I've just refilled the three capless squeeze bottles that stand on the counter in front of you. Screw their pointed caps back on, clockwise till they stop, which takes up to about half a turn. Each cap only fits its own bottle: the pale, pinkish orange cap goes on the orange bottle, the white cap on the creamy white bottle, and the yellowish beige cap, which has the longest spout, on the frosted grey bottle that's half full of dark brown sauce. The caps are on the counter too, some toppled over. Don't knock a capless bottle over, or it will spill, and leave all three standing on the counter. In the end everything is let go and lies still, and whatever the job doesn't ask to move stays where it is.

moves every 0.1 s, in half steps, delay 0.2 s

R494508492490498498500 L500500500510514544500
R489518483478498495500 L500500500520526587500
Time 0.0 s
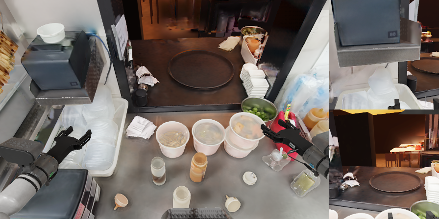C547 R590635356471528591596502530062e597651250 L429635352521528594598499478062e433652248

R485520479476498491500 L498498500524528597500
R487518479476496491500 L498498500524528599500
R487520479476496491500 L498498498524530599500
R487518479476496491500 L498498498522530599500e473486469
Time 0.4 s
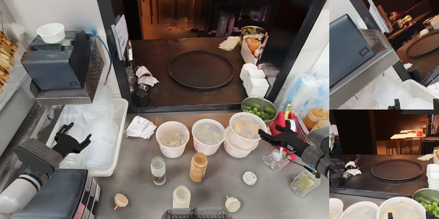C547 R588639352471542586595505530062e603647252 L429635352522528594574558466062e431652245

R487518479476498491500 L496500500522528597500
R487518479476498491500 L496498500524528599500
R485518479476496491500 L498500500524528599500
R485518477476496491500 L498500498524528597500
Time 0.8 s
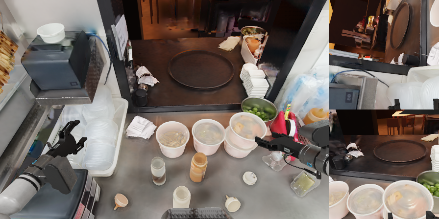C547 R584644347472558576595506531062e611641259 L429635352522528593503596471062e426649239

R485520477476498491500 L498498498524530599500
R483520477476498491500 L498500500522530599500
R483518475478498491500 L513510487505526564500
R483518475478498491500e525450529 L527522471489522532500
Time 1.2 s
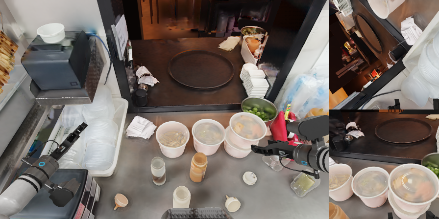C547 R581648342474572564595507530062e615633267 L429636352522528594431572495062e423647235

R481520473476500491500e527444527 L536526466483526525500
R485518475476500489500 L534528465483526525500
R483518475476498489500 L533528467483526525500
R481518475478500491500e506452534 L536526466483526525500
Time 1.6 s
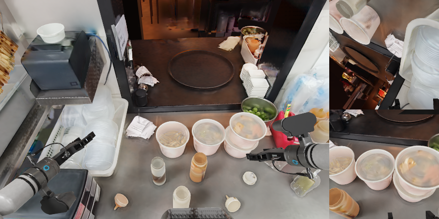C547 R577653337479584550595507529062e619624274 L434640346529540587414550506062e415641234

R481518473478500491500e509448528 L534524465485526527500
R485518475478498491500 L533526467485526527500
R481518475476498491500 L533526467483526525500
R479518473476500491500e486458537 L534526465483526525500
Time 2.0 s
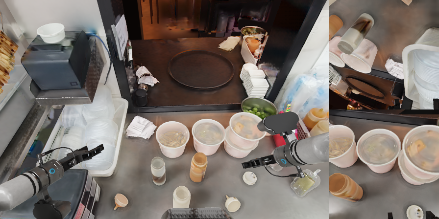C547 R573658331485592535596505528062e619616281 L441646339535556575408535517062e408633237

R477518473476500491500e489454532 L532526465483526527500
R481516477478500491500 L529526467483526527500
R479518475478500493500 L527528469483526525500
R477520471476500493500e477474531 L527530467483526525500
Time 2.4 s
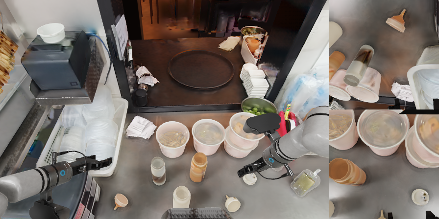C547 R570662325491598518596504526062e615609289 L448652332536571560407522530062e402625244

R477520471476498491500e477466529 L523532467483526523500
R479516477478500491500 L521534467485528523500
R479518477478500493500 L517538467485528523500
R479522473476500493500 L515540467485526525500
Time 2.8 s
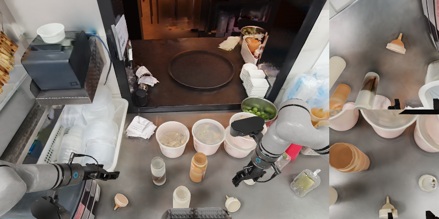C547 R566667319498600500597502525062e610604295 L454659325533584543412511546062e399618254

R487512483486498495500e483478515 L507522484491514516500
R487510485488498497500e487474513 L507518488493514512500
R489510487486502495500 L505528482489516516500
R487512485486500495500 L509528482489516514500
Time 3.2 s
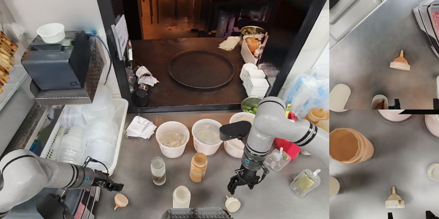C547 R563671314502599487597501525062e604603300 L456666319526592530418504558062e400615263

R490508490492498498500 L506514494496508508500
R494506492492500498500e492484508 L506512494496508506500
R496508492492500498500e490482508 L504516490494510508500
R492504496494500498500 L504514492494508506500
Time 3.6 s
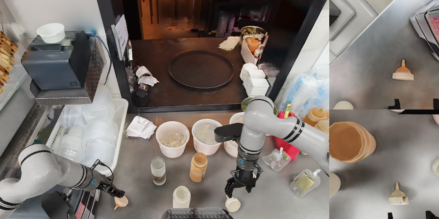C547 R561673312505598479597501525062e600602302 L457671316521595523424502564062e402614268

R494504494494500498500 L504512494496506506500
R494506492494500498500 L504512494496506506500
R496506494494500498500 L506510494496508506500
R494506494494500498500e490488506 L504512494496508506500
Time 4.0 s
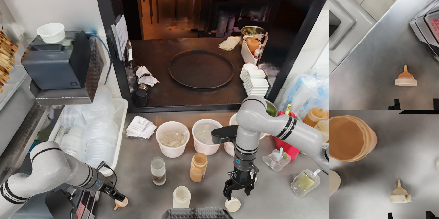C547 R560674310506596474597500524062e598600303 L458674314518597518427501568062e404614272

R496504496e494484504 L504508496498504504500
hold
hold
hold
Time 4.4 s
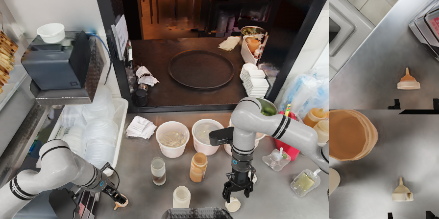C547 R559675309508595471597500524062e596599304 L459675314515598515429500571062e405614274

hold
R500528500502500502500 L500528498
R500552498504500502500 L498552498
R502544494 L502540498
R500536496502500500500 L502534500
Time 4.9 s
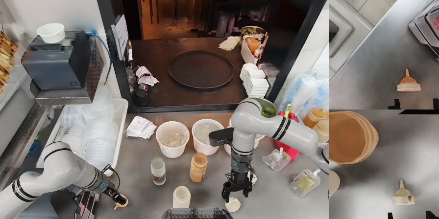C547 R559679310507596472597500524062e597600304 L458679313514598515430499571062e405616274

R500536498504500500500 L502536500
R500536496 L502534498
R500530498502500502500 L502526500
R500522498 L502518500
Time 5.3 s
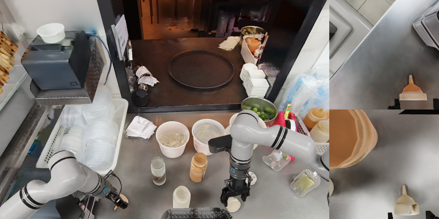C547 R559686309507596475597500524062e598605303 L458687313515598515430500571062e406621270

R502516498 L502516500
R500516498502500500500 L502514500
R500518498 L500514500
R500518498 L500516500
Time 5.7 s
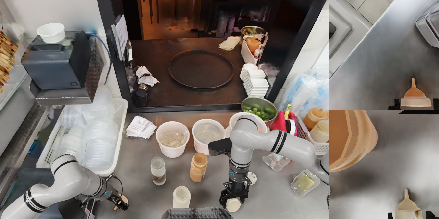C547 R559690309506597476597500524062e598607302 L458691313515598515430500571062e406623269

R500512498 L500510500
R502508498 L502508500
R502510498502500500500 L502508500
R500508498502500500460 L502506500500498500460
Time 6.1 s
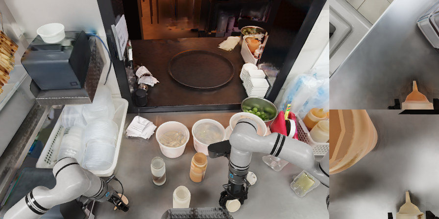C547 R559693309506597476597500524062e599608301 L458693313515598515430500571062e407624268

R500504498500500500460 L500502500500498500460
R500502498500500500460 L500500500500500500460
R500502498500500500460 L500500500500500500460
R500502500500500500460 L500500500500500500460
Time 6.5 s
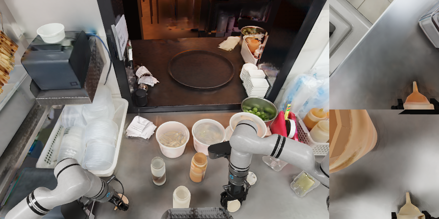C547 R559694309506597477597500524049e599609301 L459694313515598515429500570051e407625268

R502502500500500500460
hold
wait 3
R500486500502500502506 L500482500500500500506
R500472500506498504500 L500462500
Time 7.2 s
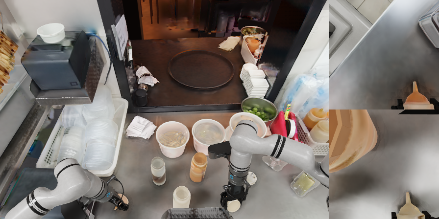C547 R559694309506597477597500524049e599609301 L459694313515598515429500571051e407625268

R502476502512494511500 L498454502
R504490502517492513500 L498454502
R506496504519494515500 L498472502508546506500
R506494506519494517500 L498492500515592515500
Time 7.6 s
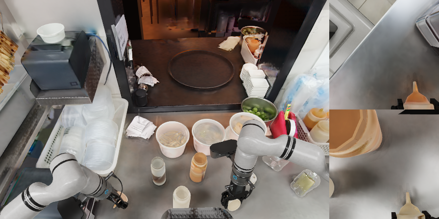C547 R559690309501599483596504528049e604607298 L459687313515598515429500570051e406621270

R508494508519492515500 L498500500515602517500
R506496506521492515500 L500498502515602515500
R504496506521492515500 L498496504517602515500
R508496506519494515500 L498498502517602515500
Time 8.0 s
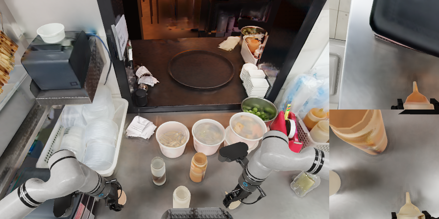C547 R559689310490599497593511535049e615607290 L459685313515598515487487598051e404616271

R506498508519494517500 L500498502515604517500
R508500506519494517500 L500498502515602517500
R508500504519494515500 L502496504517602515500
R508500506519494515500 L500498502517602515500
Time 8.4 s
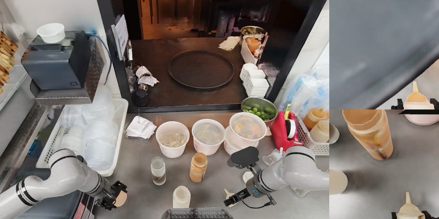C547 R559688312477597511589516543049e624608277 L458685313515598514563479575051e403612272

R506502506519494515500 L500498502517602515500
R506502504519494515500e518520417 L500498502515602515500
R504502502519494515500e512520414 L507500518524562505500
R500504500519496515500 L516502535530520489500
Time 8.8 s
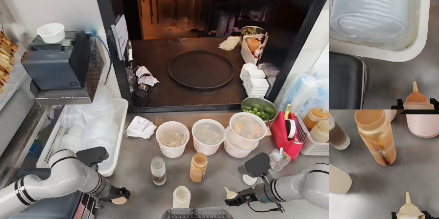C547 R559688313465591523584518552049e630610262 L459685313515598515599484503051e402609272

R500502500521496513500 L516506535531508485500
R500500500521498513500 L518506535531508485500
R500500500521498513500 L521506533531510483500
R500502500521498513500 L519506531531508483500
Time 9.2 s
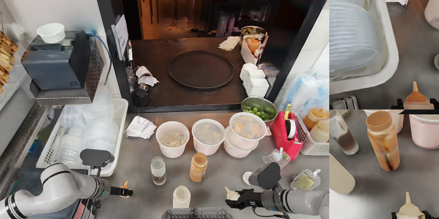C547 R559688314455582535579517559049e631613245 L462685319524592531596482479051e399612263

R500504498521498515500 L517508527533504485500
R500502498521498515500 L521510523535504488500
R502502498521500513500 L523508517534502492500
R500502498521500513500 L521506515536498496500
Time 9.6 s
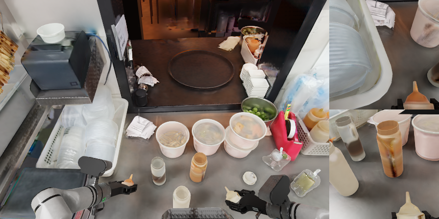C547 R559689314447571547574513566049e629614232 L466687326535579550592479467051e399620247

R498502498519500515500 L522502509536496498500
R496498500519502517500 L520500503536492498500
R494498498519500519500 L514502497536490500500
R494500498521498519500 L508504492536490500500
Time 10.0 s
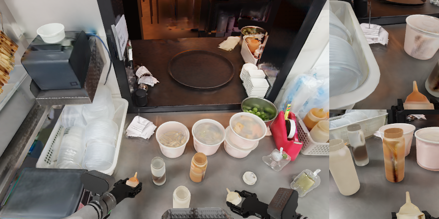C547 R559689314441558556571505570049e623619221 L470688328536563569592488463051e409631228

R492498500521498517500 L504502490536490500500
R490496500521498517500 L500504490534488501500e599514426
R494504502514500511500 L500510494520492499500
R496512502504502506500 L500514500506496496500
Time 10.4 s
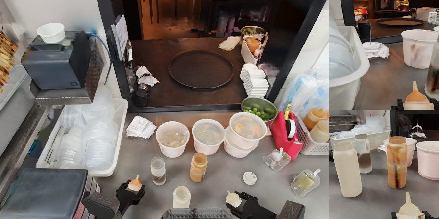C547 R559690313434542562569500573049e611631214 L471689326531543585594499466051e425637210

R498512502 L500512502
R498504504 L502508502
R500500502 L500504498
R502502498 L498502496
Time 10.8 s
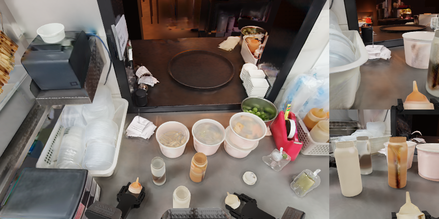C547 R559693313433538564569500572049e606635214 L471692326530538588595500468051e432639206

R502502498 L496506494
R504502498 L496508492
R504504496 L496508492
R504506496 L496506492
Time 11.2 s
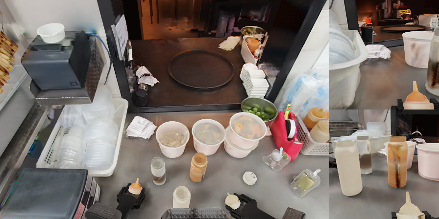C547 R559693313433537564569500572049e606636214 L471693325530538588595500468051e432639206

R504506498500500500514 L496504494500500500514
R504506498498500498514 L498504496498500500511
R500500500500500500510 L498504498498500500508
hold
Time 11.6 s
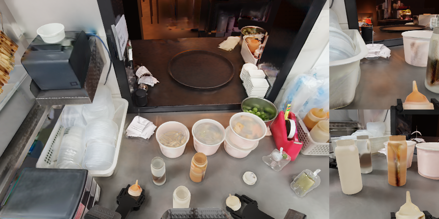C547 R560694312433537564569500572056e605636214 L471694324530537588595500468057e432639205

hold
hold
hold
hold
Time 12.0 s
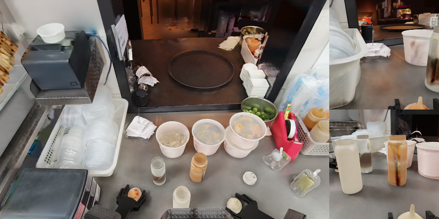C547 R560694312433537564569500572062e605636214 L471694324530538588595500468061e432638205

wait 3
R500484500 L500472500
R500468500 L500446500498500500500
R502464500 L500460504482504495500
R500466502500498498500 L500488506466508491500
R494470508500494498500 L501496512464510490500
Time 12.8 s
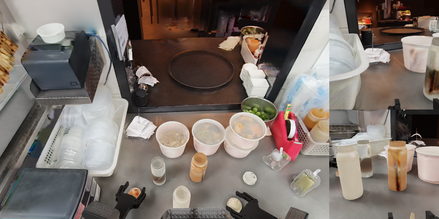C547 R559689312432536564569501572062e606634213 L471687324531540586595497468061e429636206

R487474513500494498500 L503498516464510492500e424490595
R481476521502494498500 L501500518464506494500e437490603
R477480523502494498500 L507498514462504492500
R475482525500492500500 L501498512464500498500
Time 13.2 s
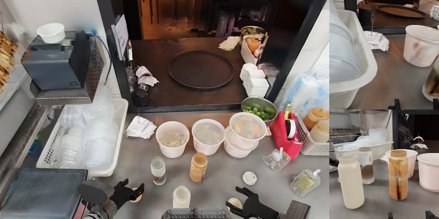C547 R557683314431536562567501574062e610632214 L471687327538558572592481467061e413633222

R475484525500492500500 L500498508464496502500
R475484525502494498500 L502494498464492506500
R475482525502494498500 L498492494466490508500
R475484527502492500500 L500490490470488511500
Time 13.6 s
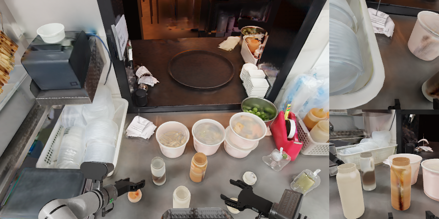C547 R553679319428536560564501577062e614632219 L471687329537575554593470477061e405630245

R473484527502492500500 L498490490469486515500
R473486527502494500500 L500490490469486515500
R473486527502494498500 L500488490471484515500
R473488527502494498500 L503488486473484515500
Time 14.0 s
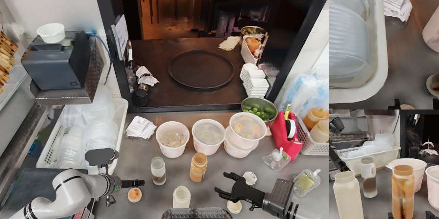C547 R548676325426535557561501579062e616633226 L470686326526589538596474496061e407625267

R475488523502492498500 L505490484475486515500
R483492515 L505494488484492509500
R489494514502496500500 L504496490486494505500
R487496513e497508518 L500498490484492507500
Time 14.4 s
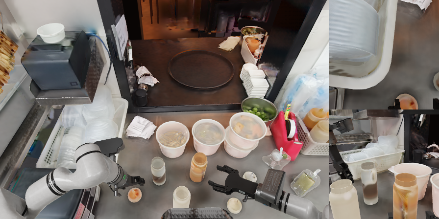C547 R543673329423535554558501582062e618633233 L470684324513597522598484512061e415620283

R485492513 L504496492488492507500
R487494511502496500500 L504496490490494506500
R490496510 L502498492490496504500
R494496504 L500496490484492507500
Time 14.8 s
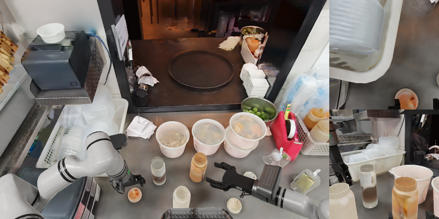C547 R541673332423535553557500582062e618634237 L470683322507599514598491519061e420617290

R496498502 L501496484477486511500
L505496486482490507500
L504498492492496504500e509484512
Le500486504
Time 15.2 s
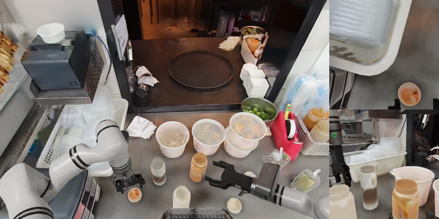C547 R540672333422534552556500583062e619634238 L469682320501600502596499528061e425615294

hold
hold
hold
hold
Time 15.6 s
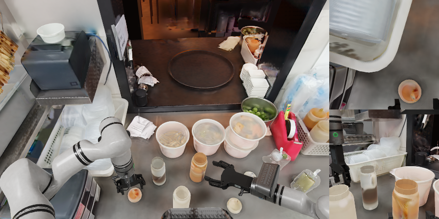C547 R540672333422534552556500583062e618635239 L469682319499600499596501529061e426613296

R483506511 L500524502
R471512521 L500542502
R477508517 L502534500
R481506513 L502528500
R481508515 L502528500
R481508513 L500528498
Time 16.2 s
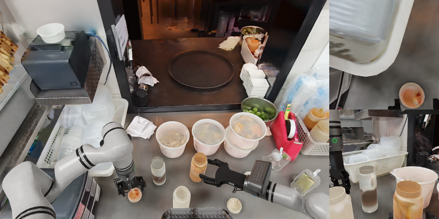C547 R535674336422534552556500583062e617636242 L469688320499600500596501529061e426616295

R485506511 L502524500
R490504508 L502516500
R492504508 L502514500
R492506508 L500516500
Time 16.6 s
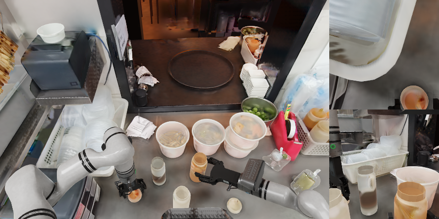C547 R532675338422534552555500583062e616638245 L469693320499600499596501529061e426618294

R490506508 L500516500
R492504506 L502512500
R494502504 L502510500
R496502504 L502508498
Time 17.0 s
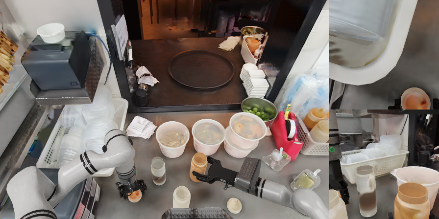C547 R530676339422534552555500583062e615639247 L469696320499600499596501529061e426620293

R498502504500500500460 L500506498500500498460
R500502502500500500460 L500504500500500498460
R500502500500500500460 L500500502502500500460
R502502500500500500460 L500500502502500500460
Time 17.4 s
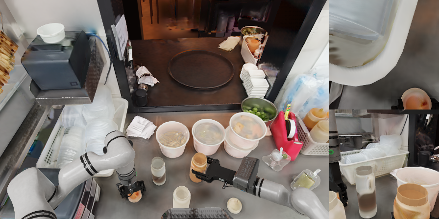C547 R529676340422534552556500583051e615639248 L470697320500600499596500529051e426620293

R502502498500500500460 L500500500500502500460
hold
hold
hold
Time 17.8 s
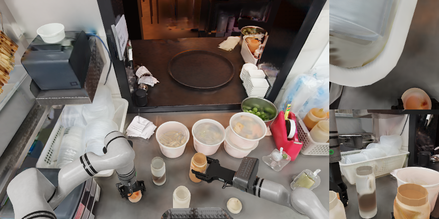C547 R529676340422534552555500583051e615639248 L470697320500600500596500529051e426620293

hold
L502472498500492498490
L506446496500486498490
L510436494502478496490
L517436489502472494490
L519440485500472494490
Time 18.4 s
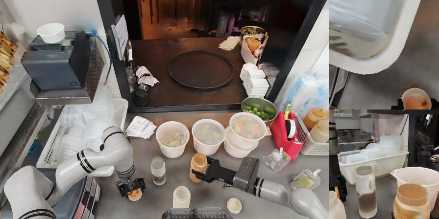C547 R529676340422534552556500583051e615639248 L471690319502600500593498537051e426618294

L525442483500472494490
L531446483502472494490
L535448484502472494490e509462518
L539450486500472494490e513452523
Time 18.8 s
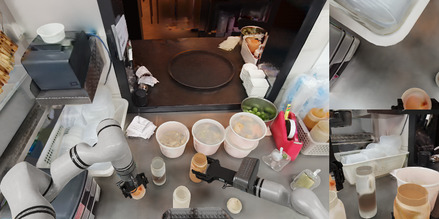C547 R529676340422534552556500583051e615639248 L476677316506600502582494557051e427614296

L542448494500474494490
R498500498502500498490 L546448500500472494490
R498500498504500496490 L546450502500470496490
R498500498 L550456508500470496490e533450521
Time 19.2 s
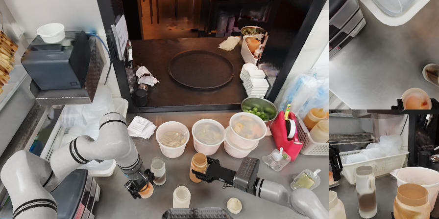C547 R529676340422534552556499583051e615639248 L484667314510599504566490574051e430607300

R496500498504500496490 L553458514500470494490e533446519
R496500496506500494490 L553462524500468494490
R496498496506500494490 L553472528498466496490
R498498496506500496490 L559480531498468498490
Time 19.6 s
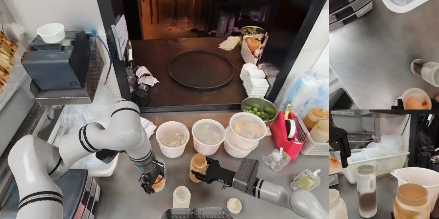C547 R529676339423534553555496583051e615639247 L494658316512599506545489588051e437598304

R498500496506500496490 L561484531498468498490
L563486531498468498490
L561490531498470500490
L561492531496470502490
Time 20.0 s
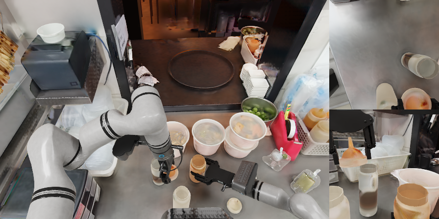C547 R528676339423534554555492583051e615639246 L505654323512599508521490597051e449593307

L561496529496468502490
L539498516498482500490
L534502511498486500490
L533506517498478502490
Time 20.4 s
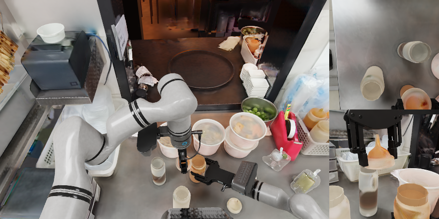C547 R528676339423534554555492583051e615639246 L516652329510599508498492600051e462589307

L539506516498480502490
L524504507498490502490
L518504505500492502490
L518506509500488502490
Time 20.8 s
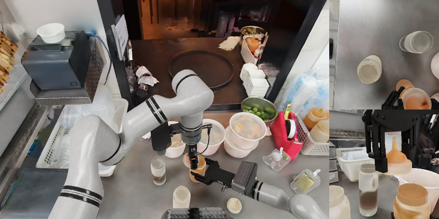C547 R528676339423534554555492583051e615639246 L522653333508599507485494599051e471587306

L520508507498490500490
L516506505498492500490
L514506507500492502490
L514506507500492502490
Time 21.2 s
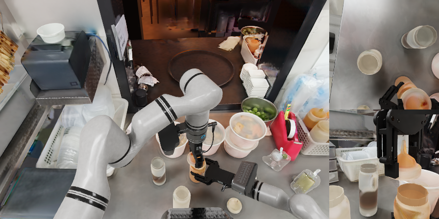C547 R528676339423534554555492583051e615639246 L525654334507600507477495597051e476586304

L516506505500492502490
L512504505
L506502500
hold
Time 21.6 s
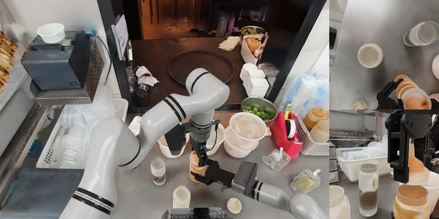C547 R528676339423534555555492583051e615639246 L528654336505600507471495596051e481585302

hold
hold
hold
L502516502498500500506
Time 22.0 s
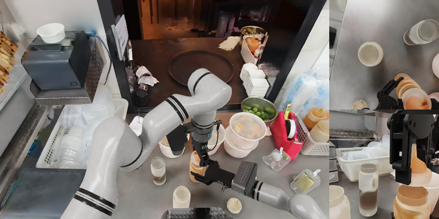C547 R528676339423534555555492583051e615639246 L528654336505600507471495596051e482585302

L504526502
L504524502
L502518502
L502516502
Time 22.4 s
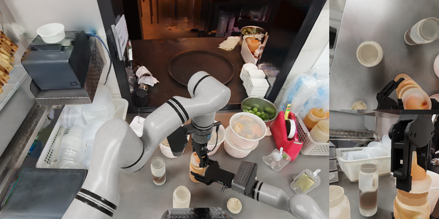C547 R528676339423534555555492583051e615639246 L529657336505600506471496596051e482586302

L502514500
L502514500
L500512502500516500500
L500510502502532502500
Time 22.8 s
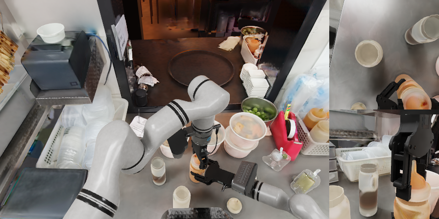C547 R528676339424534555555492583051e615639246 L529660336505600506471496596051e482588302

L502506500504564504500
L500504500506594506500
L500504500506600506500
L502502500506600504500
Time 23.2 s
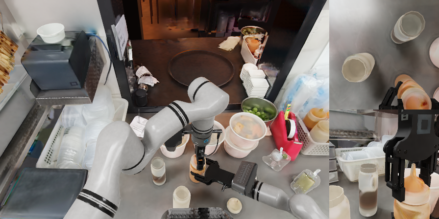C547 R528676339424534555555492583051e615639246 L529662336505600506510494599051e482589302

L502502500506600504500
L500502502506600506500
L502498502506600506500
L502498502506600506500
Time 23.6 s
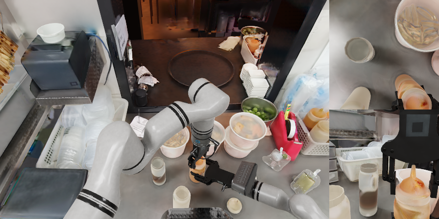C547 R528676339424534555555491583051e615639246 L529662336505600506577492563051e482589302

L502500502506600504500
L502500500506600504500
L500504500504568504506
L502508500502534502500
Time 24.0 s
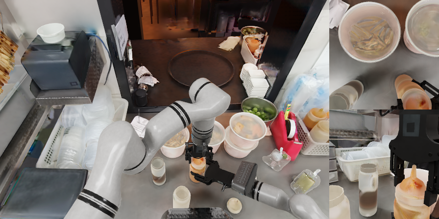C547 R528676339424534555555491583051e615639246 L529662336505600506599495490053e483588302

L502506500504560504500
L500502500504592504500
L500502500504598506500
L500502500506596506500
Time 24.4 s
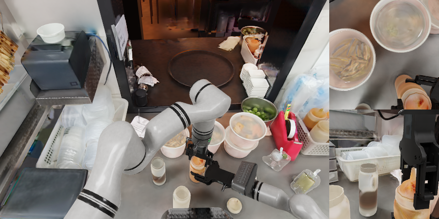C547 R528676339424534555555491583051e615639245 L529663336505600506583499444052e483588302

L500502500506598506500e496512502
L500500500506598504500
L498502500506598506500
L498502500506598506500
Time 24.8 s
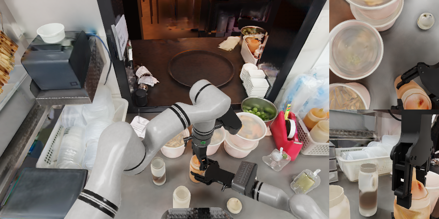C547 R528676339424534555555491583051e615639245 L529663336506600506521505402052e483589302

L498500500502554504514
L500498500500510500509
L502498498500500500507
hold
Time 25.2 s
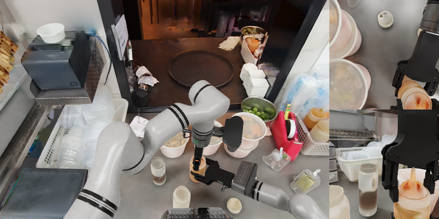C547 R528676339424534555555491583051e615639246 L529663336505600506469507405057e482590302

hold
hold
hold
hold
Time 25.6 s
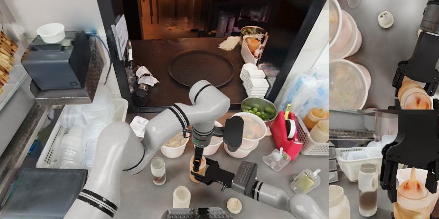C547 R528676339424534555555491583051e615639246 L529663336505600506469507405061e482589302

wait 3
L498480500
L498460498
L496456502501494488500
L490466502499490480500
R502500502496500502490 L476474505497486476500
R504502504492500506490 L478476501499486474500
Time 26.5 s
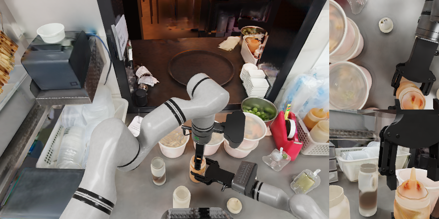C547 R528676339424534555555491583051e615639246 L529656335510599506471508405061e478587303

R506502506490500508490 L474482497499486476500
R504502506490500508490 L472488491497486476500
R502502504494500504514 L471492483497486474500
R500500502498498502512 L467496479497486474500
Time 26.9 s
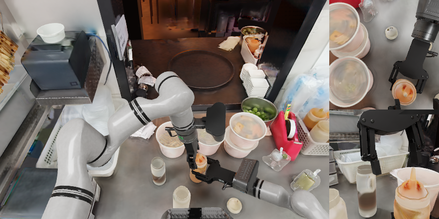C547 R529676340423534553556498583051e615639247 L525652334527596506482511402061e459592307

R498500500500500502511 L465500476497486474500
R494488504 L463502472499486476500
R519478489 L463502470499486476500
R541470474 L465502470497488474500
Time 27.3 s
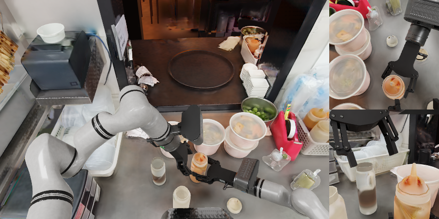C547 R530678339422535552555500583062e615638247 L519651328543590507492512401061e441602304

R553480474495498488500 L465502470497488474500
R549488478489494477500 L465502468497486474500
R552492490489490468500 L467502471499486474500
R552498494488490463500 L467506471499486476500
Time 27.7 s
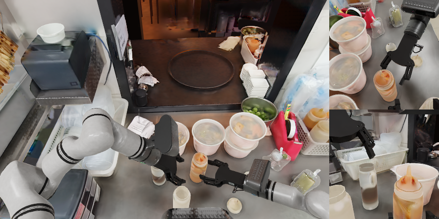C547 R537674335423540550555501584062e620632245 L513651321559580510502511401061e425613294

R552500500490488464500 L471510471499486476500
R552504502490488464500e520430555 L473512471497486474500e471572397
R554504504488488463500 L475516471497486474500e483574383
R552502504488488465500 L479520469497484474500
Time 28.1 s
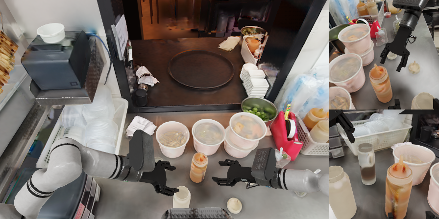C547 R548675333433563539549497587062e630614254 L507652314571569516512510401061e414626276

R550502504488490465500 L481526471499484474500
R550502504488488465500 L483530473501482474500
R550502506488488465500 L487532477499480474500
R548502504485490467500 L493534480499480476500
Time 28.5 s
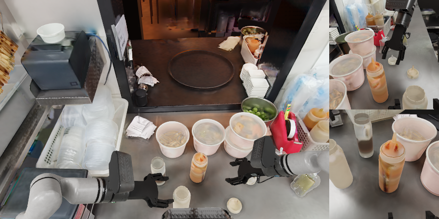C547 R560678333450582527541495591062e630602266 L502657308580555523523508403061e414639251

R546502504485488467500 L497536486499478476500
R542502506487488469500 L500534490501478478500
R520498505493492482500 L500518498501484486500
R514500503495494484500 L504514500499486488500
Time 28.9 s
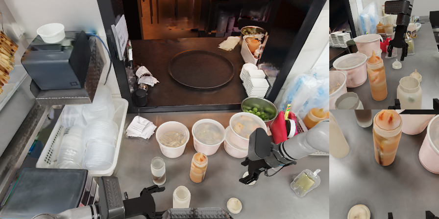C547 R573679333471595514534496594062e626594277 L501665304584542534535505407061e425646226

R520504501491494482500 L506518500503486486500
R518504503491492482500 L504520500501486486500
R506502504494494490500 L502510504500490490500
R502502502496494492500 L502508504500492492500
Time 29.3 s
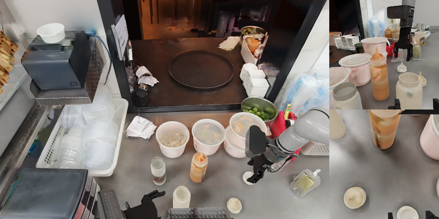C547 R579680334485599508530497595062e622592284 L502669303584534542544503410061e435647216

R506504502496496490500 L504510502500492492500e507492482
R504504504494496490500 L504510502500492494500e503490482
R504502504494494492500 L498512502500492494500
R502502502494494492500 L500512502500492494500
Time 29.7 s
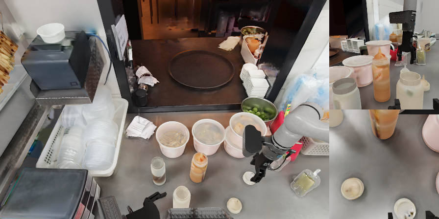C547 R582681335494600504527498596062e618591289 L504671303584528546548501412061e440646212

R502504502494496490500 L504510502500492494500
R496502502498496496500 L502504502500496496500e496494492
R490500500e498510502 Le486494497
R492500500e500510500 L496502502
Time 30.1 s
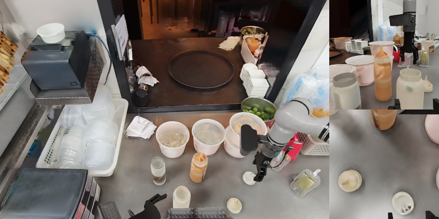C547 R585682335501600500525500597062e614592292 L504673303583525550552500414061e442645209

R492504496
R492502498
R492500498
R492500498
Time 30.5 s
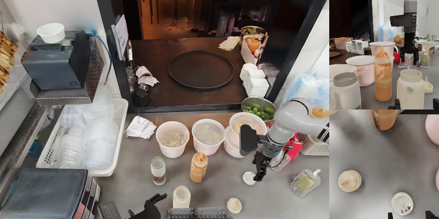C547 R584682335501600501524499597062e614592293 L504673303583525550552499415061e441645209

R494500500
hold
hold
hold
hold
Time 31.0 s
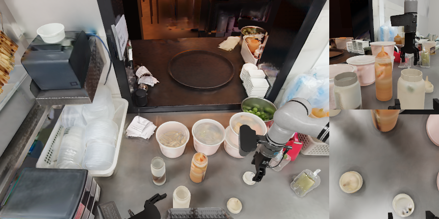C547 R584682335500600500524500597062e614593293 L504673303583525550552499415061e441645209

R500524500 L518506511
R500542500 L531510519
R502536498 L525504517
R502528500 L519502515e488502509
R502528500 L519504513e482500509
R502528498 L516506511
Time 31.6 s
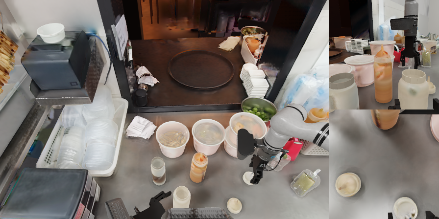C547 R583688335500600500524500597062e614596293 L509675306583525550552499415061e442647211

R502522500 L514506511
R502516500 L512502509
R504514500 L512502507e484498507
R502514500 L512502507e478496507
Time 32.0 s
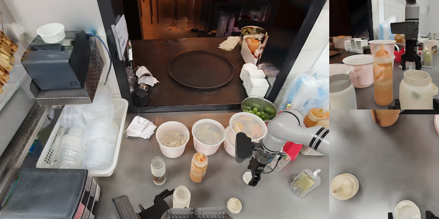C547 R583692335500600500524500597062e613599293 L512676308583525550552499415061e440647213

R504516498 L508504506
R502512500 L508502506
R504510500 L506502504
R502508500 L506500504e486498505
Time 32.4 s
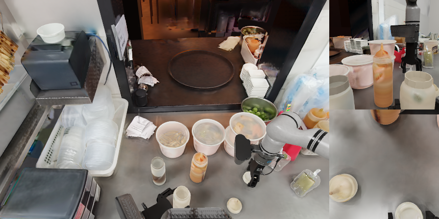C547 R583695335500600500524500597062e613600293 L514677309583525550552499415061e438648215

R504506498500500500460 L504500502500498500460e486496503
R504502500500500500460 L500500500500500500460
R504500500500500498460 L500500500500500500460
R502500500500500498460 L500500500500500500460
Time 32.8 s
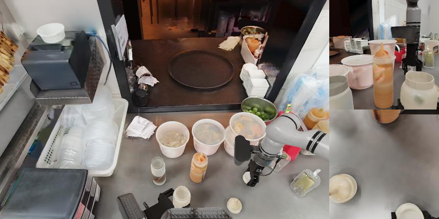C547 R583696335499600500524500597049e613601293 L515677310583525551552499415051e436647216

R502500500500500500460 L500500500500500500460
R500500500500500500460
hold
hold
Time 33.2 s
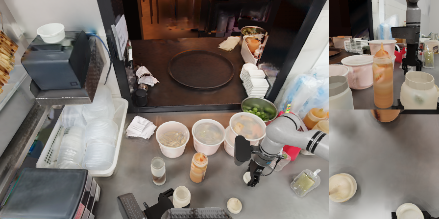C547 R583696335500600500524500597049e613601293 L515677310583525551552499415051e436647216

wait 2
R498474498500492500490
R492448496500484500490
R482440495502474502490
R476446491502466502490
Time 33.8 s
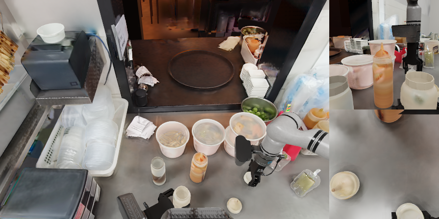C547 R583693335500600500520500598049e613599293 L515677310583525551552499415051e436647216

R469450485500462500490
R463452484502462500490
R453456482502464502490
R451460480502464502490
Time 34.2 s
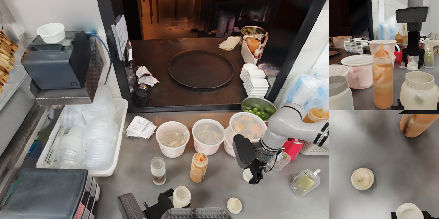C547 R577683332499600500495499600049e614593293 L515677310583525551552499415051e436647216

R447462480502464502490
R447464480500466500490
R445464480500464500490e475496519
R441464477500462502490e473498519
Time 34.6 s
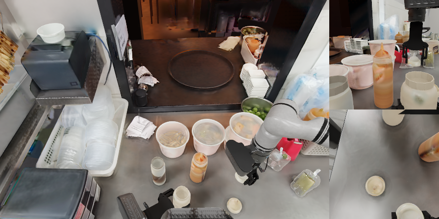C547 R568675328498600501469498595049e611590295 L515677310583525551552499415051e436647216

R445466476500464502490
R445464478500464502490
R443464477500462500490
R441466477500462500490
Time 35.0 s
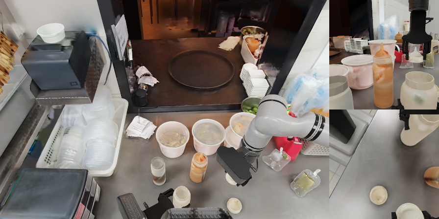C547 R557667323497600501446498584049e605588299 L515677310583525551552499415051e436647216

R437468479498462502490
R439470481498462502490
R437472481500464500490
R437474481500464500490
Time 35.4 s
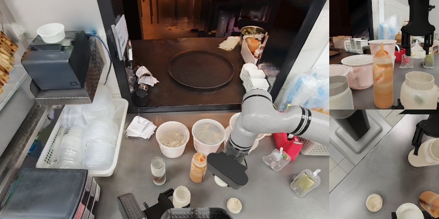C547 R545661319497600499425498566049e597585304 L515677310583525551552499415051e436647216

R435474481498462500490
R437474483498464500490
R437480481500462500490e435500513
R441486481502464500490e438504509
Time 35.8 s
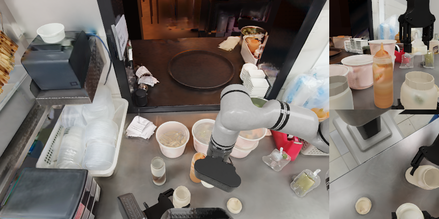C547 R533655316498600498410499544049e585582307 L515677310583525551552499415051e436647216

R462494488502478500490
R468500489502480498490
R468502489502476498490
R467504487500476500490
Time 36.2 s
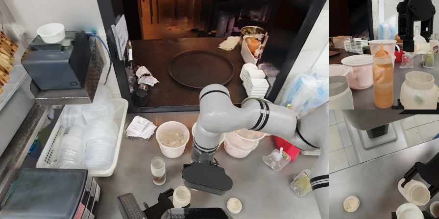C547 R523653313498600499403499524049e575582309 L515677310583525551552499415051e436647216

R480502493500488500490
R484504493500490500490
R484506493502488500490
R484506493502488500490
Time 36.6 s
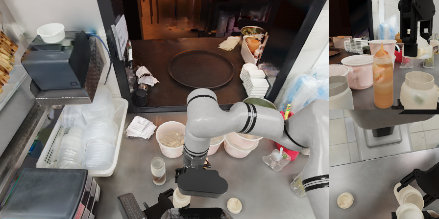C547 R518654311499600499401499511049e570582309 L515677310583525551552499415051e436647216

R486506493500488498490
R486506493500490498490
R486506493502490500490
R486506493502490500490
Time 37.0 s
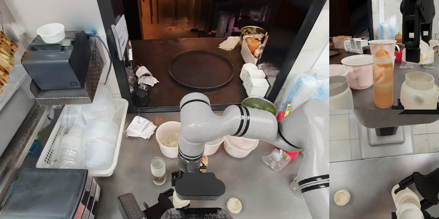C547 R515655310500600500400500503049e567583309 L515677310583525551552499415051e436647216

R490504496
R494500498
hold
hold
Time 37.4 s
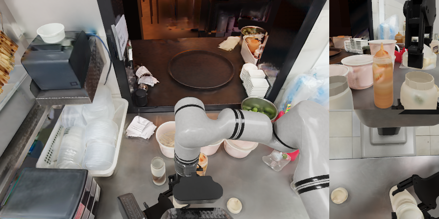C547 R514656309500600501400500498049e565583309 L515677310583525551552499415051e436647216

hold
R498514498498500502506
R496526496
R500528496
R500520496
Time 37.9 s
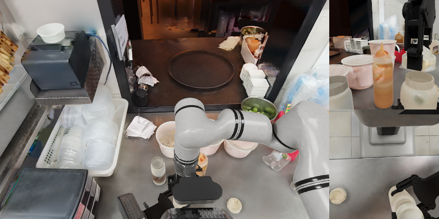C547 R513657309500600500400500498049e565584309 L515677310583525551552499415051e436647216

R500516498
R500514498
R500514500
R500512500500516500500
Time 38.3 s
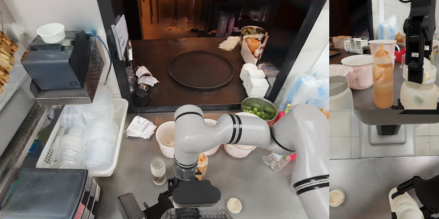C547 R513661309500600500400500498049e565586309 L515677310583525551552499415051e436647216

R500510500500532500500
R500506500500564500500
R500504500500594500500
R500502500500600500500
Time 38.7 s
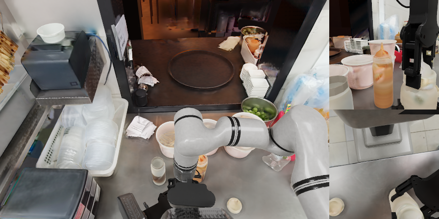C547 R513663308500600500402500518049e565587309 L515677310583525551552499415051e436647216

R502500500500602500500e498512500
R502498500500600500500e498514502
R502500500498600500500
R502500500498600500500
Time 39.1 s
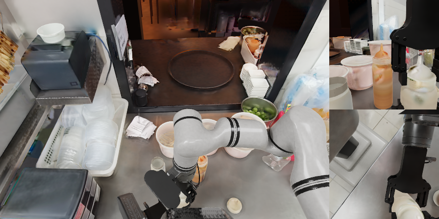C547 R513663309500600500442500582049e565588309 L515676310583525550552499415051e436647216

R502500498498600500500
R502500498500600500500
R502498498500602500500
R500502498498568500500e498514500
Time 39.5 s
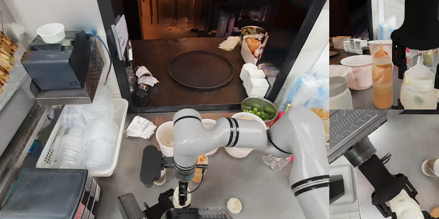C547 R513663309500600500516500599049e565589310 L515677310583525550552499415051e436647216

R500508498498534500500e498518502
R500508498498560500500
R502506496498592500500
R502504494498598500500
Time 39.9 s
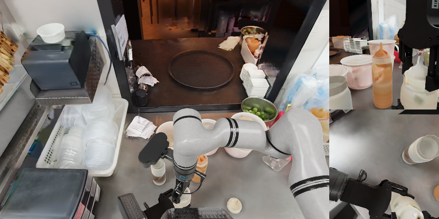C547 R513663309500600501563500578049e564590310 L515677309583525550552499415051e436647216

R500504494498598500500
R500502496498600500500
R500502496498600502500e500516500
R500502500500598500500e500518500
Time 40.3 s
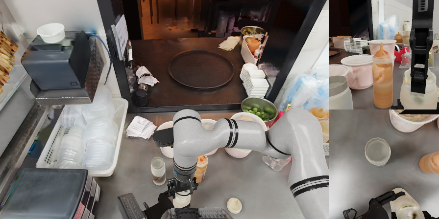C547 R513664309500600500599500514049e564590310 L515677310583525551552499415051e436647216

R502502500498598500500
R502502500500556500514
R504500500500512500514
R504500500500500500510
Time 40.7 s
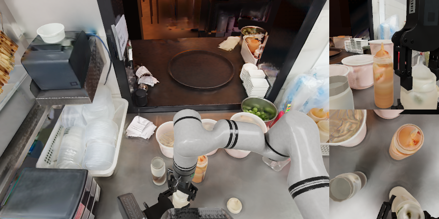C547 R513664309499600500585501448050e564592310 L515677310582525551553499415052e436647216

hold
hold
hold
hold
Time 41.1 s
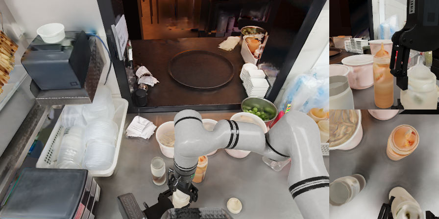C547 R513664309499600500584501445062e564592310 L515677310582525551553499415051e436647216

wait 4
R502474502 L500498498500500500514
R504446506500496500500 L500498498500500500511
R517446525502486500500 L502500500500500500510
R530460537502478502500 L500500500
R546482540502480502500 L482494489e480488491
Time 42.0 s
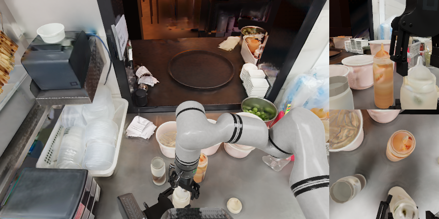C547 R514658310499600500586501448062e566589310 L515677310582525551553499415060e436647216

R554498536500482502500 L465488478e475478479
R561510527500480500500 L453492478
R563516521502480500500 L453492480498496500500
R562522509502480500500 L452494490498490502500
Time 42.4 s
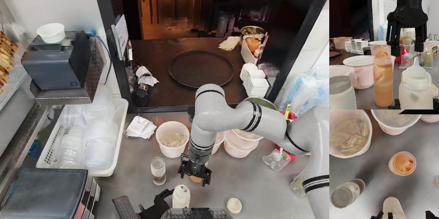C547 R523655317498600500593502464062e574587309 L510675307583525551553500415061e433645213

R560528499500478500500 L450496500498486504500
R556532492500476500500 L449498514498486504500
R554536490500476500500e559516483 L451498524496486504500
R553538488500476500500 L457496532496484504500
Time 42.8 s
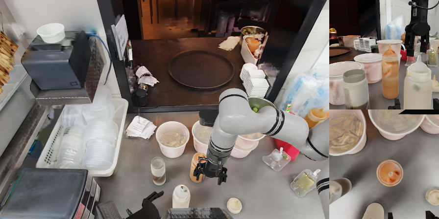C547 R536660317498600500598502481062e586591308 L501674306578527556558499419061e432640208

R555538486500478498500 L462498536498484504500e504502500
R555540486500478498500 L466498541498484504500e506508506
R555540486500476500500 L470496545500484504500
R532524491500488500500 L483496529502492504500
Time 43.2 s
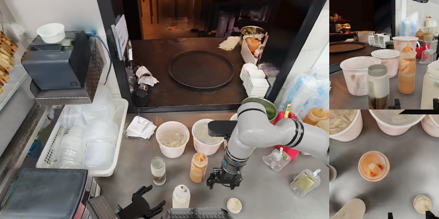C547 R547667315499600500600501500062e597595304 L492674312571530563567498426061e431640207

R526522491500490498500 L487496525500492502500
R526526491502482500500 L485496529498490502500
R530528489500486500500 L485496529500490504500
R518516495500494500500 L491496518502494504500
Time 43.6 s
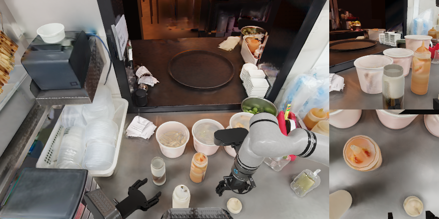C547 R554673312499600500599501513062e604598300 L488673319566532568572498431061e431641209

R512514497500494500500 L497498516502496502500
R512516497500490500500 L499498518500496500500
R514516497500492500500 L499496518500494500500
R510512498500494500500 L499496516
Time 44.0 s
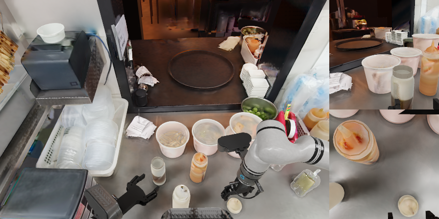C547 R558676311499600500598501521062e608601297 L487673323562534571575499434061e431642210

R510512498500494500500 L499496514500496502500
R508512496502494500500 L497498514
R510512496502496500500 L499496514502496502500
R508510498500496500500 L499498512
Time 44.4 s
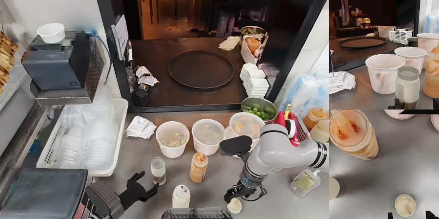C547 R560679310499600500597501526062e610602295 L486673325560535572577499437061e431643212

R504506500 L502496508
L500498504
hold
hold
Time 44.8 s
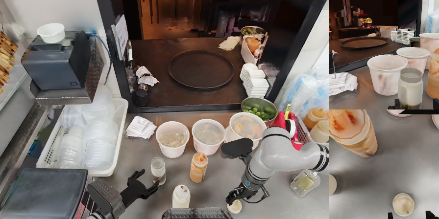C547 R562680309500600500596500528062e612603294 L487673327559535573578500438061e432644213

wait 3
R500524500 L511506517
R502542500 L523512529
R500534498 L521506523
R500528500 L517504519
R500528500 L515508519
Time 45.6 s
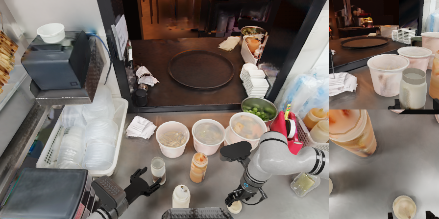C547 R562686310500600500596500528062e612606293 L489674330558535574578500438061e434646216

R500526498 L515508519e493508522
R498522500 L513506515e487504519
R500516500 L508504510
R500512498 L506504508
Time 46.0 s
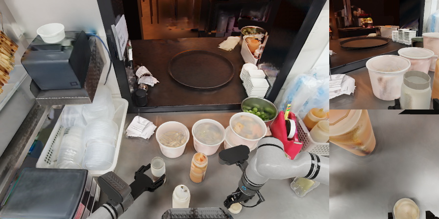C547 R562691310500600500596500528062e612609292 L492676334558534574579499438061e434649220

R500514498 L508504508
R500514500 L510506510
R500510500 L508504506e487500511
R500508500 L506502504e483496511
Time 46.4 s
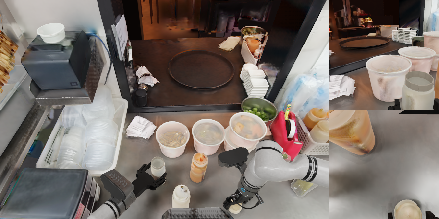C547 R562694310499600500596500528062e612611292 L493677336558535574578500438061e434649222

R500508500 L500504504
R500506500500500500460 L502502502500500502460
R498502498500500500460 L502500500500500500460
R500500498500500500460 L502500500500500500460
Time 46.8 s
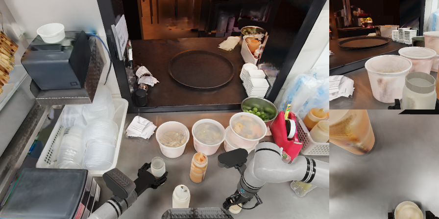C547 R562695310499600500596500528056e612612291 L494677337558534574579500438056e433649224

R500500500500498498460 L500500500500500500460
R500500500500498498460 L500500500500500500460
R500498500500500500460 L500500500500500500460
hold
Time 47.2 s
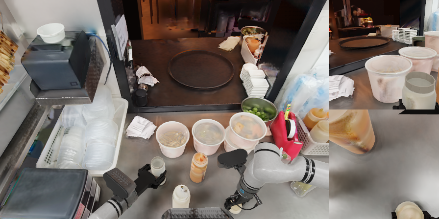C547 R562696309500600500596500528049e611612291 L494677337558534574579500438046e433649224

hold
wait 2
R496474500500492500490
R492448502500484500490
R486438509502472498490
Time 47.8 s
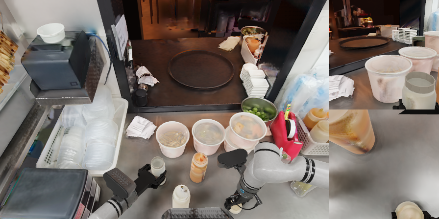C547 R562695309500600500596500529049e611611292 L494677337558534574579500438046e433649224

R480438509504466498490
R470440511504462500490 Le486496505
R467444513504462498490 Le484494505
R461448514502464498490
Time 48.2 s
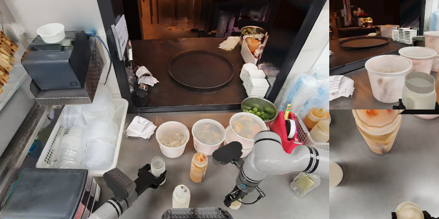C547 R558683310500600501588500548049e608604296 L494677337558534574579500438046e433649224

R457450514502464498490
R451452512502466500490
R451452512502466500490
R451452512504466498490
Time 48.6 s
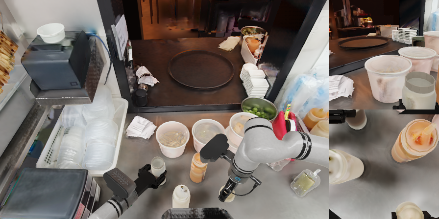C547 R550672313500600502572498570049e601597302 L494677337558534574578500438046e431649224

R449452512504466498490e445480522
R449454512502464500490e447480518 L502500498502500502490
R451456512502464500490
R451456518502464498490 L502498496504500502490e494496498
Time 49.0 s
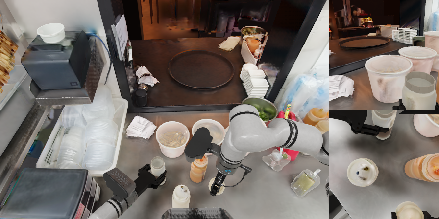C547 R540663315500600505552496585049e591592307 L494677337558534574579500438046e431649224

R449460520502464498490 L504498496
R447468522502464500490 L502498496504500504490
R445472526502462500490 L502498498504500504490
R445478530502464500490 L502498498504500504490
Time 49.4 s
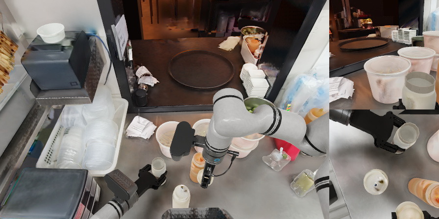C547 R530655319499600505527495596049e580587309 L495677337558534574578503438046e430648224

R443484530502464498490 L504498496504500504490
R441492527502464498490
R437496525502464500490
R437502523502464500490 Le490496502
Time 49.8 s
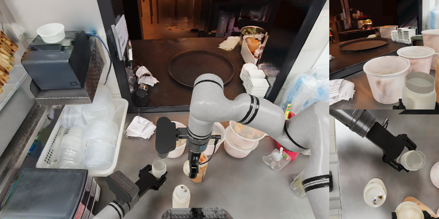C547 R519650325498600506500494600049e569583309 L495677336557534575578506438046e431648223

R439506521502464498490 Le490496504
R462504510500478498490
R468506507500482500490
R466508510502478500490
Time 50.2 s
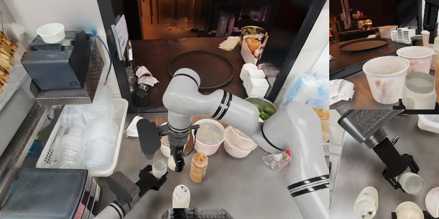C547 R508651330497600506475494597049e557582308 L495677336557534575578506438046e431648223

R464508510502478500490
R478504507502488500490
R484506505502490500490
R484508507500488498490
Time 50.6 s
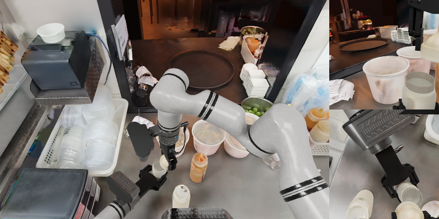C547 R501652331496600505461493592049e551582306 L495677336557534575578507438046e431648223

R484506507500490498490
R484504503502490500490
R486504505502490500490
R488506505500490500490
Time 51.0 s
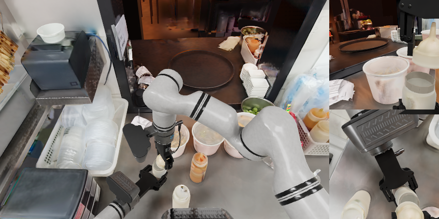C547 R498653332496600505454493589049e547582304 L495677336557534575578507438046e430648223

R486506505500492500490
R490504504
R494502502
hold
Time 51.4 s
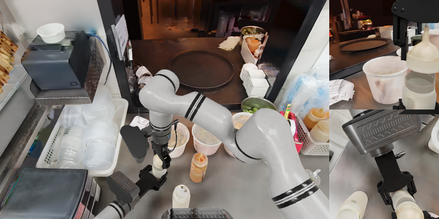C547 R496654333495600505449493586049e544582303 L495677336557534575578507438046e430648223

hold
hold
R500512504502500498506
R498524504
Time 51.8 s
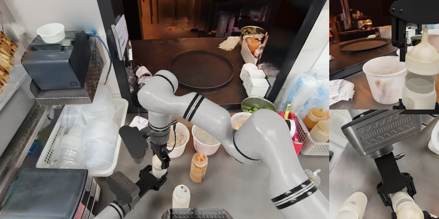C547 R495654333495600505449493586049e543583303 L495677336557534575578507438046e430648223

R498526502
R500520500
R500516500
R500516500
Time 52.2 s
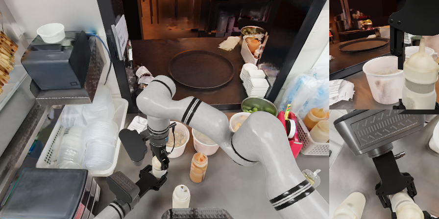C547 R495658334496600506449493585049e543584303 L495677336557534575578507438046e430648223

R502516502
R500512502500516502500
R500510500498532502500
R500506500496566504500
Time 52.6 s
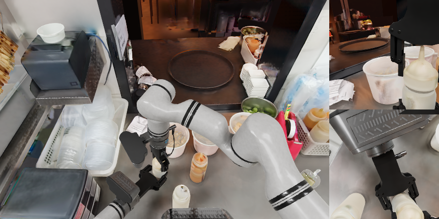C547 R495661334496600506451493587049e543586303 L495677336557534575578507438046e430648223

R500502500496594506500
R500500500496598506500
R500500502496600506500
R502500502496602506506
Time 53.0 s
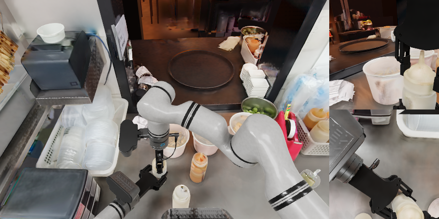C547 R494662334496600506504495600050e543587303 L495677336557534575578507438045e430648223

R502498502496600506500
R502498502496600506500
R502500502496602506500 L498504500
R500500502496602506500e498514500 L498504500
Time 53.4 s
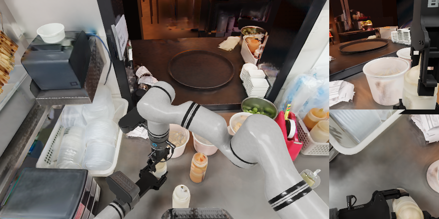C547 R494662334496600506573499568050e543587303 L495676336557533575578507438045e430648223

R500498500496600506500e498516500
R502504500496568504500 L500504498
R500510500498534504500
R500508500496560504500
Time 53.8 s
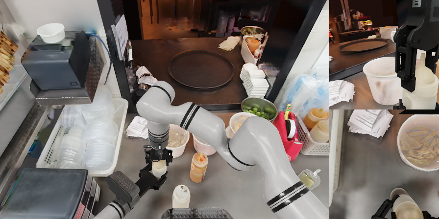C547 R494662334496600506600504501050e542589303 L495676336557534575578507438045e430648223

R502506498494592506500
R500504498496598506500
R498502498496598508500
R498502498494598508500
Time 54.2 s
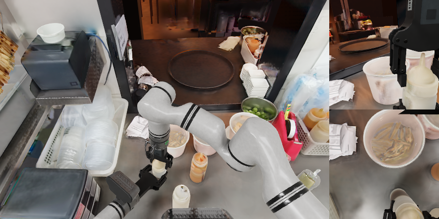C547 R495663334496600506586507449050e542590303 L495677336557534575578507438045e430648223

R498502498494598508500
R498500500496600506500
R498500500496598506500
R498500502498554504514
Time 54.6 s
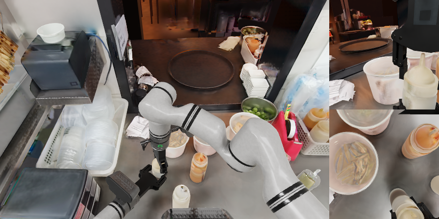C547 R495663334496600506527507404050e543591304 L495677336556534575578507438046e430648223

R498500502500510502513
R500500500500500500509
hold
hold
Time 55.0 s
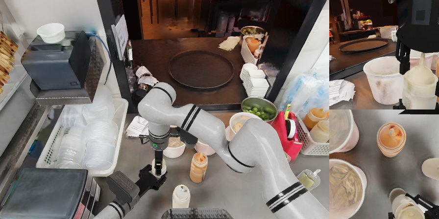C547 R495663334496600506494506400061e543591304 L495677336556534575578507438045e430648223

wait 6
R502474498
R502448496
R504436494
R508436490
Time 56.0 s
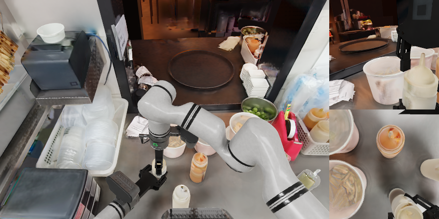C547 R495660334496600506494505400062e543589303 L495677336556534575578507438045e430648223

R511438488 L498502502498500496490
R511436488 L496502504494500494490
R506462492 L490502508494500496490
R502486498 L490504508494500496490
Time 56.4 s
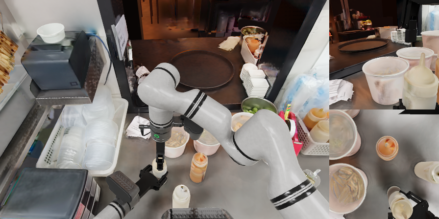C547 R497647331496600506494505400062e543583303 L495677336557533575578504438045e430648224

L492502506496500498517
L494502504498500500517
L494502502500498502515
L494500504
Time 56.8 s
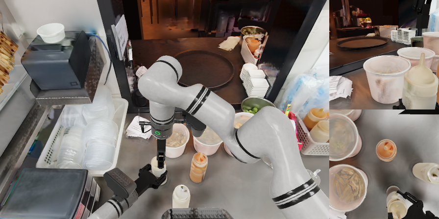C547 R497644331496600506494506400062e543580303 L495677337559534573578499437052e428648226

L494498504
L494498504
L496500502
L483492485
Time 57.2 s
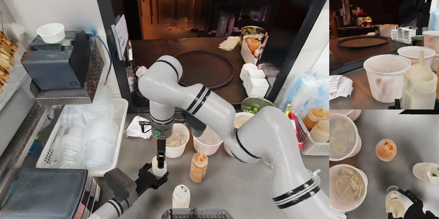C547 R497644331496600506494506400062e544580303 L495677337559535573578500438061e428647225

L473486471
L473490469
L485496481e475478487
L489496485e476480491
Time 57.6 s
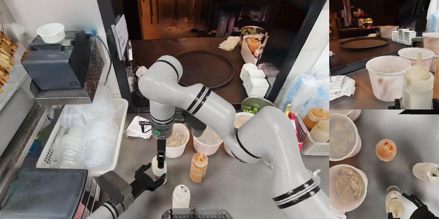C547 R497644331496600506494506400062e544580303 L491675334558534574578500438061e425645222

L487494483
L487496483
L489496485
L493496488
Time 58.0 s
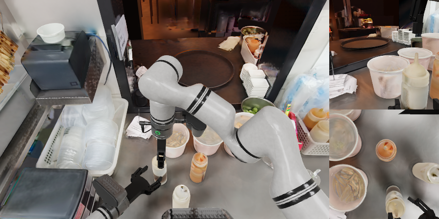C547 R498644331496600506494506400062e544580303 L489674330558535574579500438061e420640220

L493496488
L493496488
L492496490
L496500494
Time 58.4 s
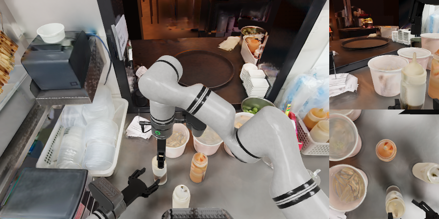C547 R498644331496600506494506400062e544580303 L487673328558535574579500438061e418637218

L498500496
hold
hold
hold
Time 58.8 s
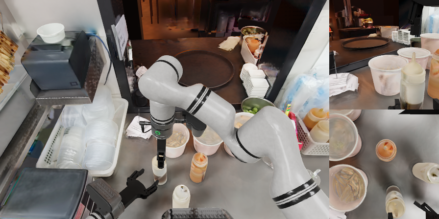C547 R498644331496600506494506400062e544580303 L486672327558535574579500438061e417636217

hold
hold
hold
hold
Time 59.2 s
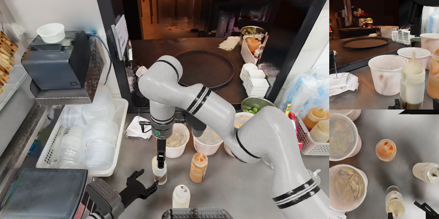C547 R498644331496600506494506400062e544580303 L486672327558535574579500438061e417636217

hold
hold
hold
hold
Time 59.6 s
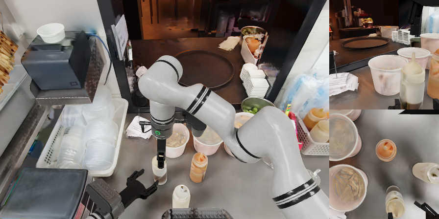C547 R498644331496600506494506400062e544580303 L486672327558535574579500438061e417636217

hold
hold
hold
hold
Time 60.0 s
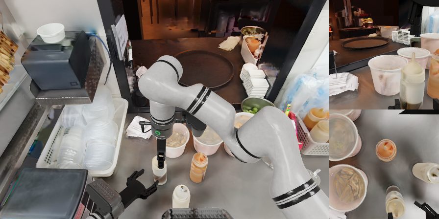C547 R498644331496600506494506400062e544580303 L486672327558535574579500438061e417636217

done
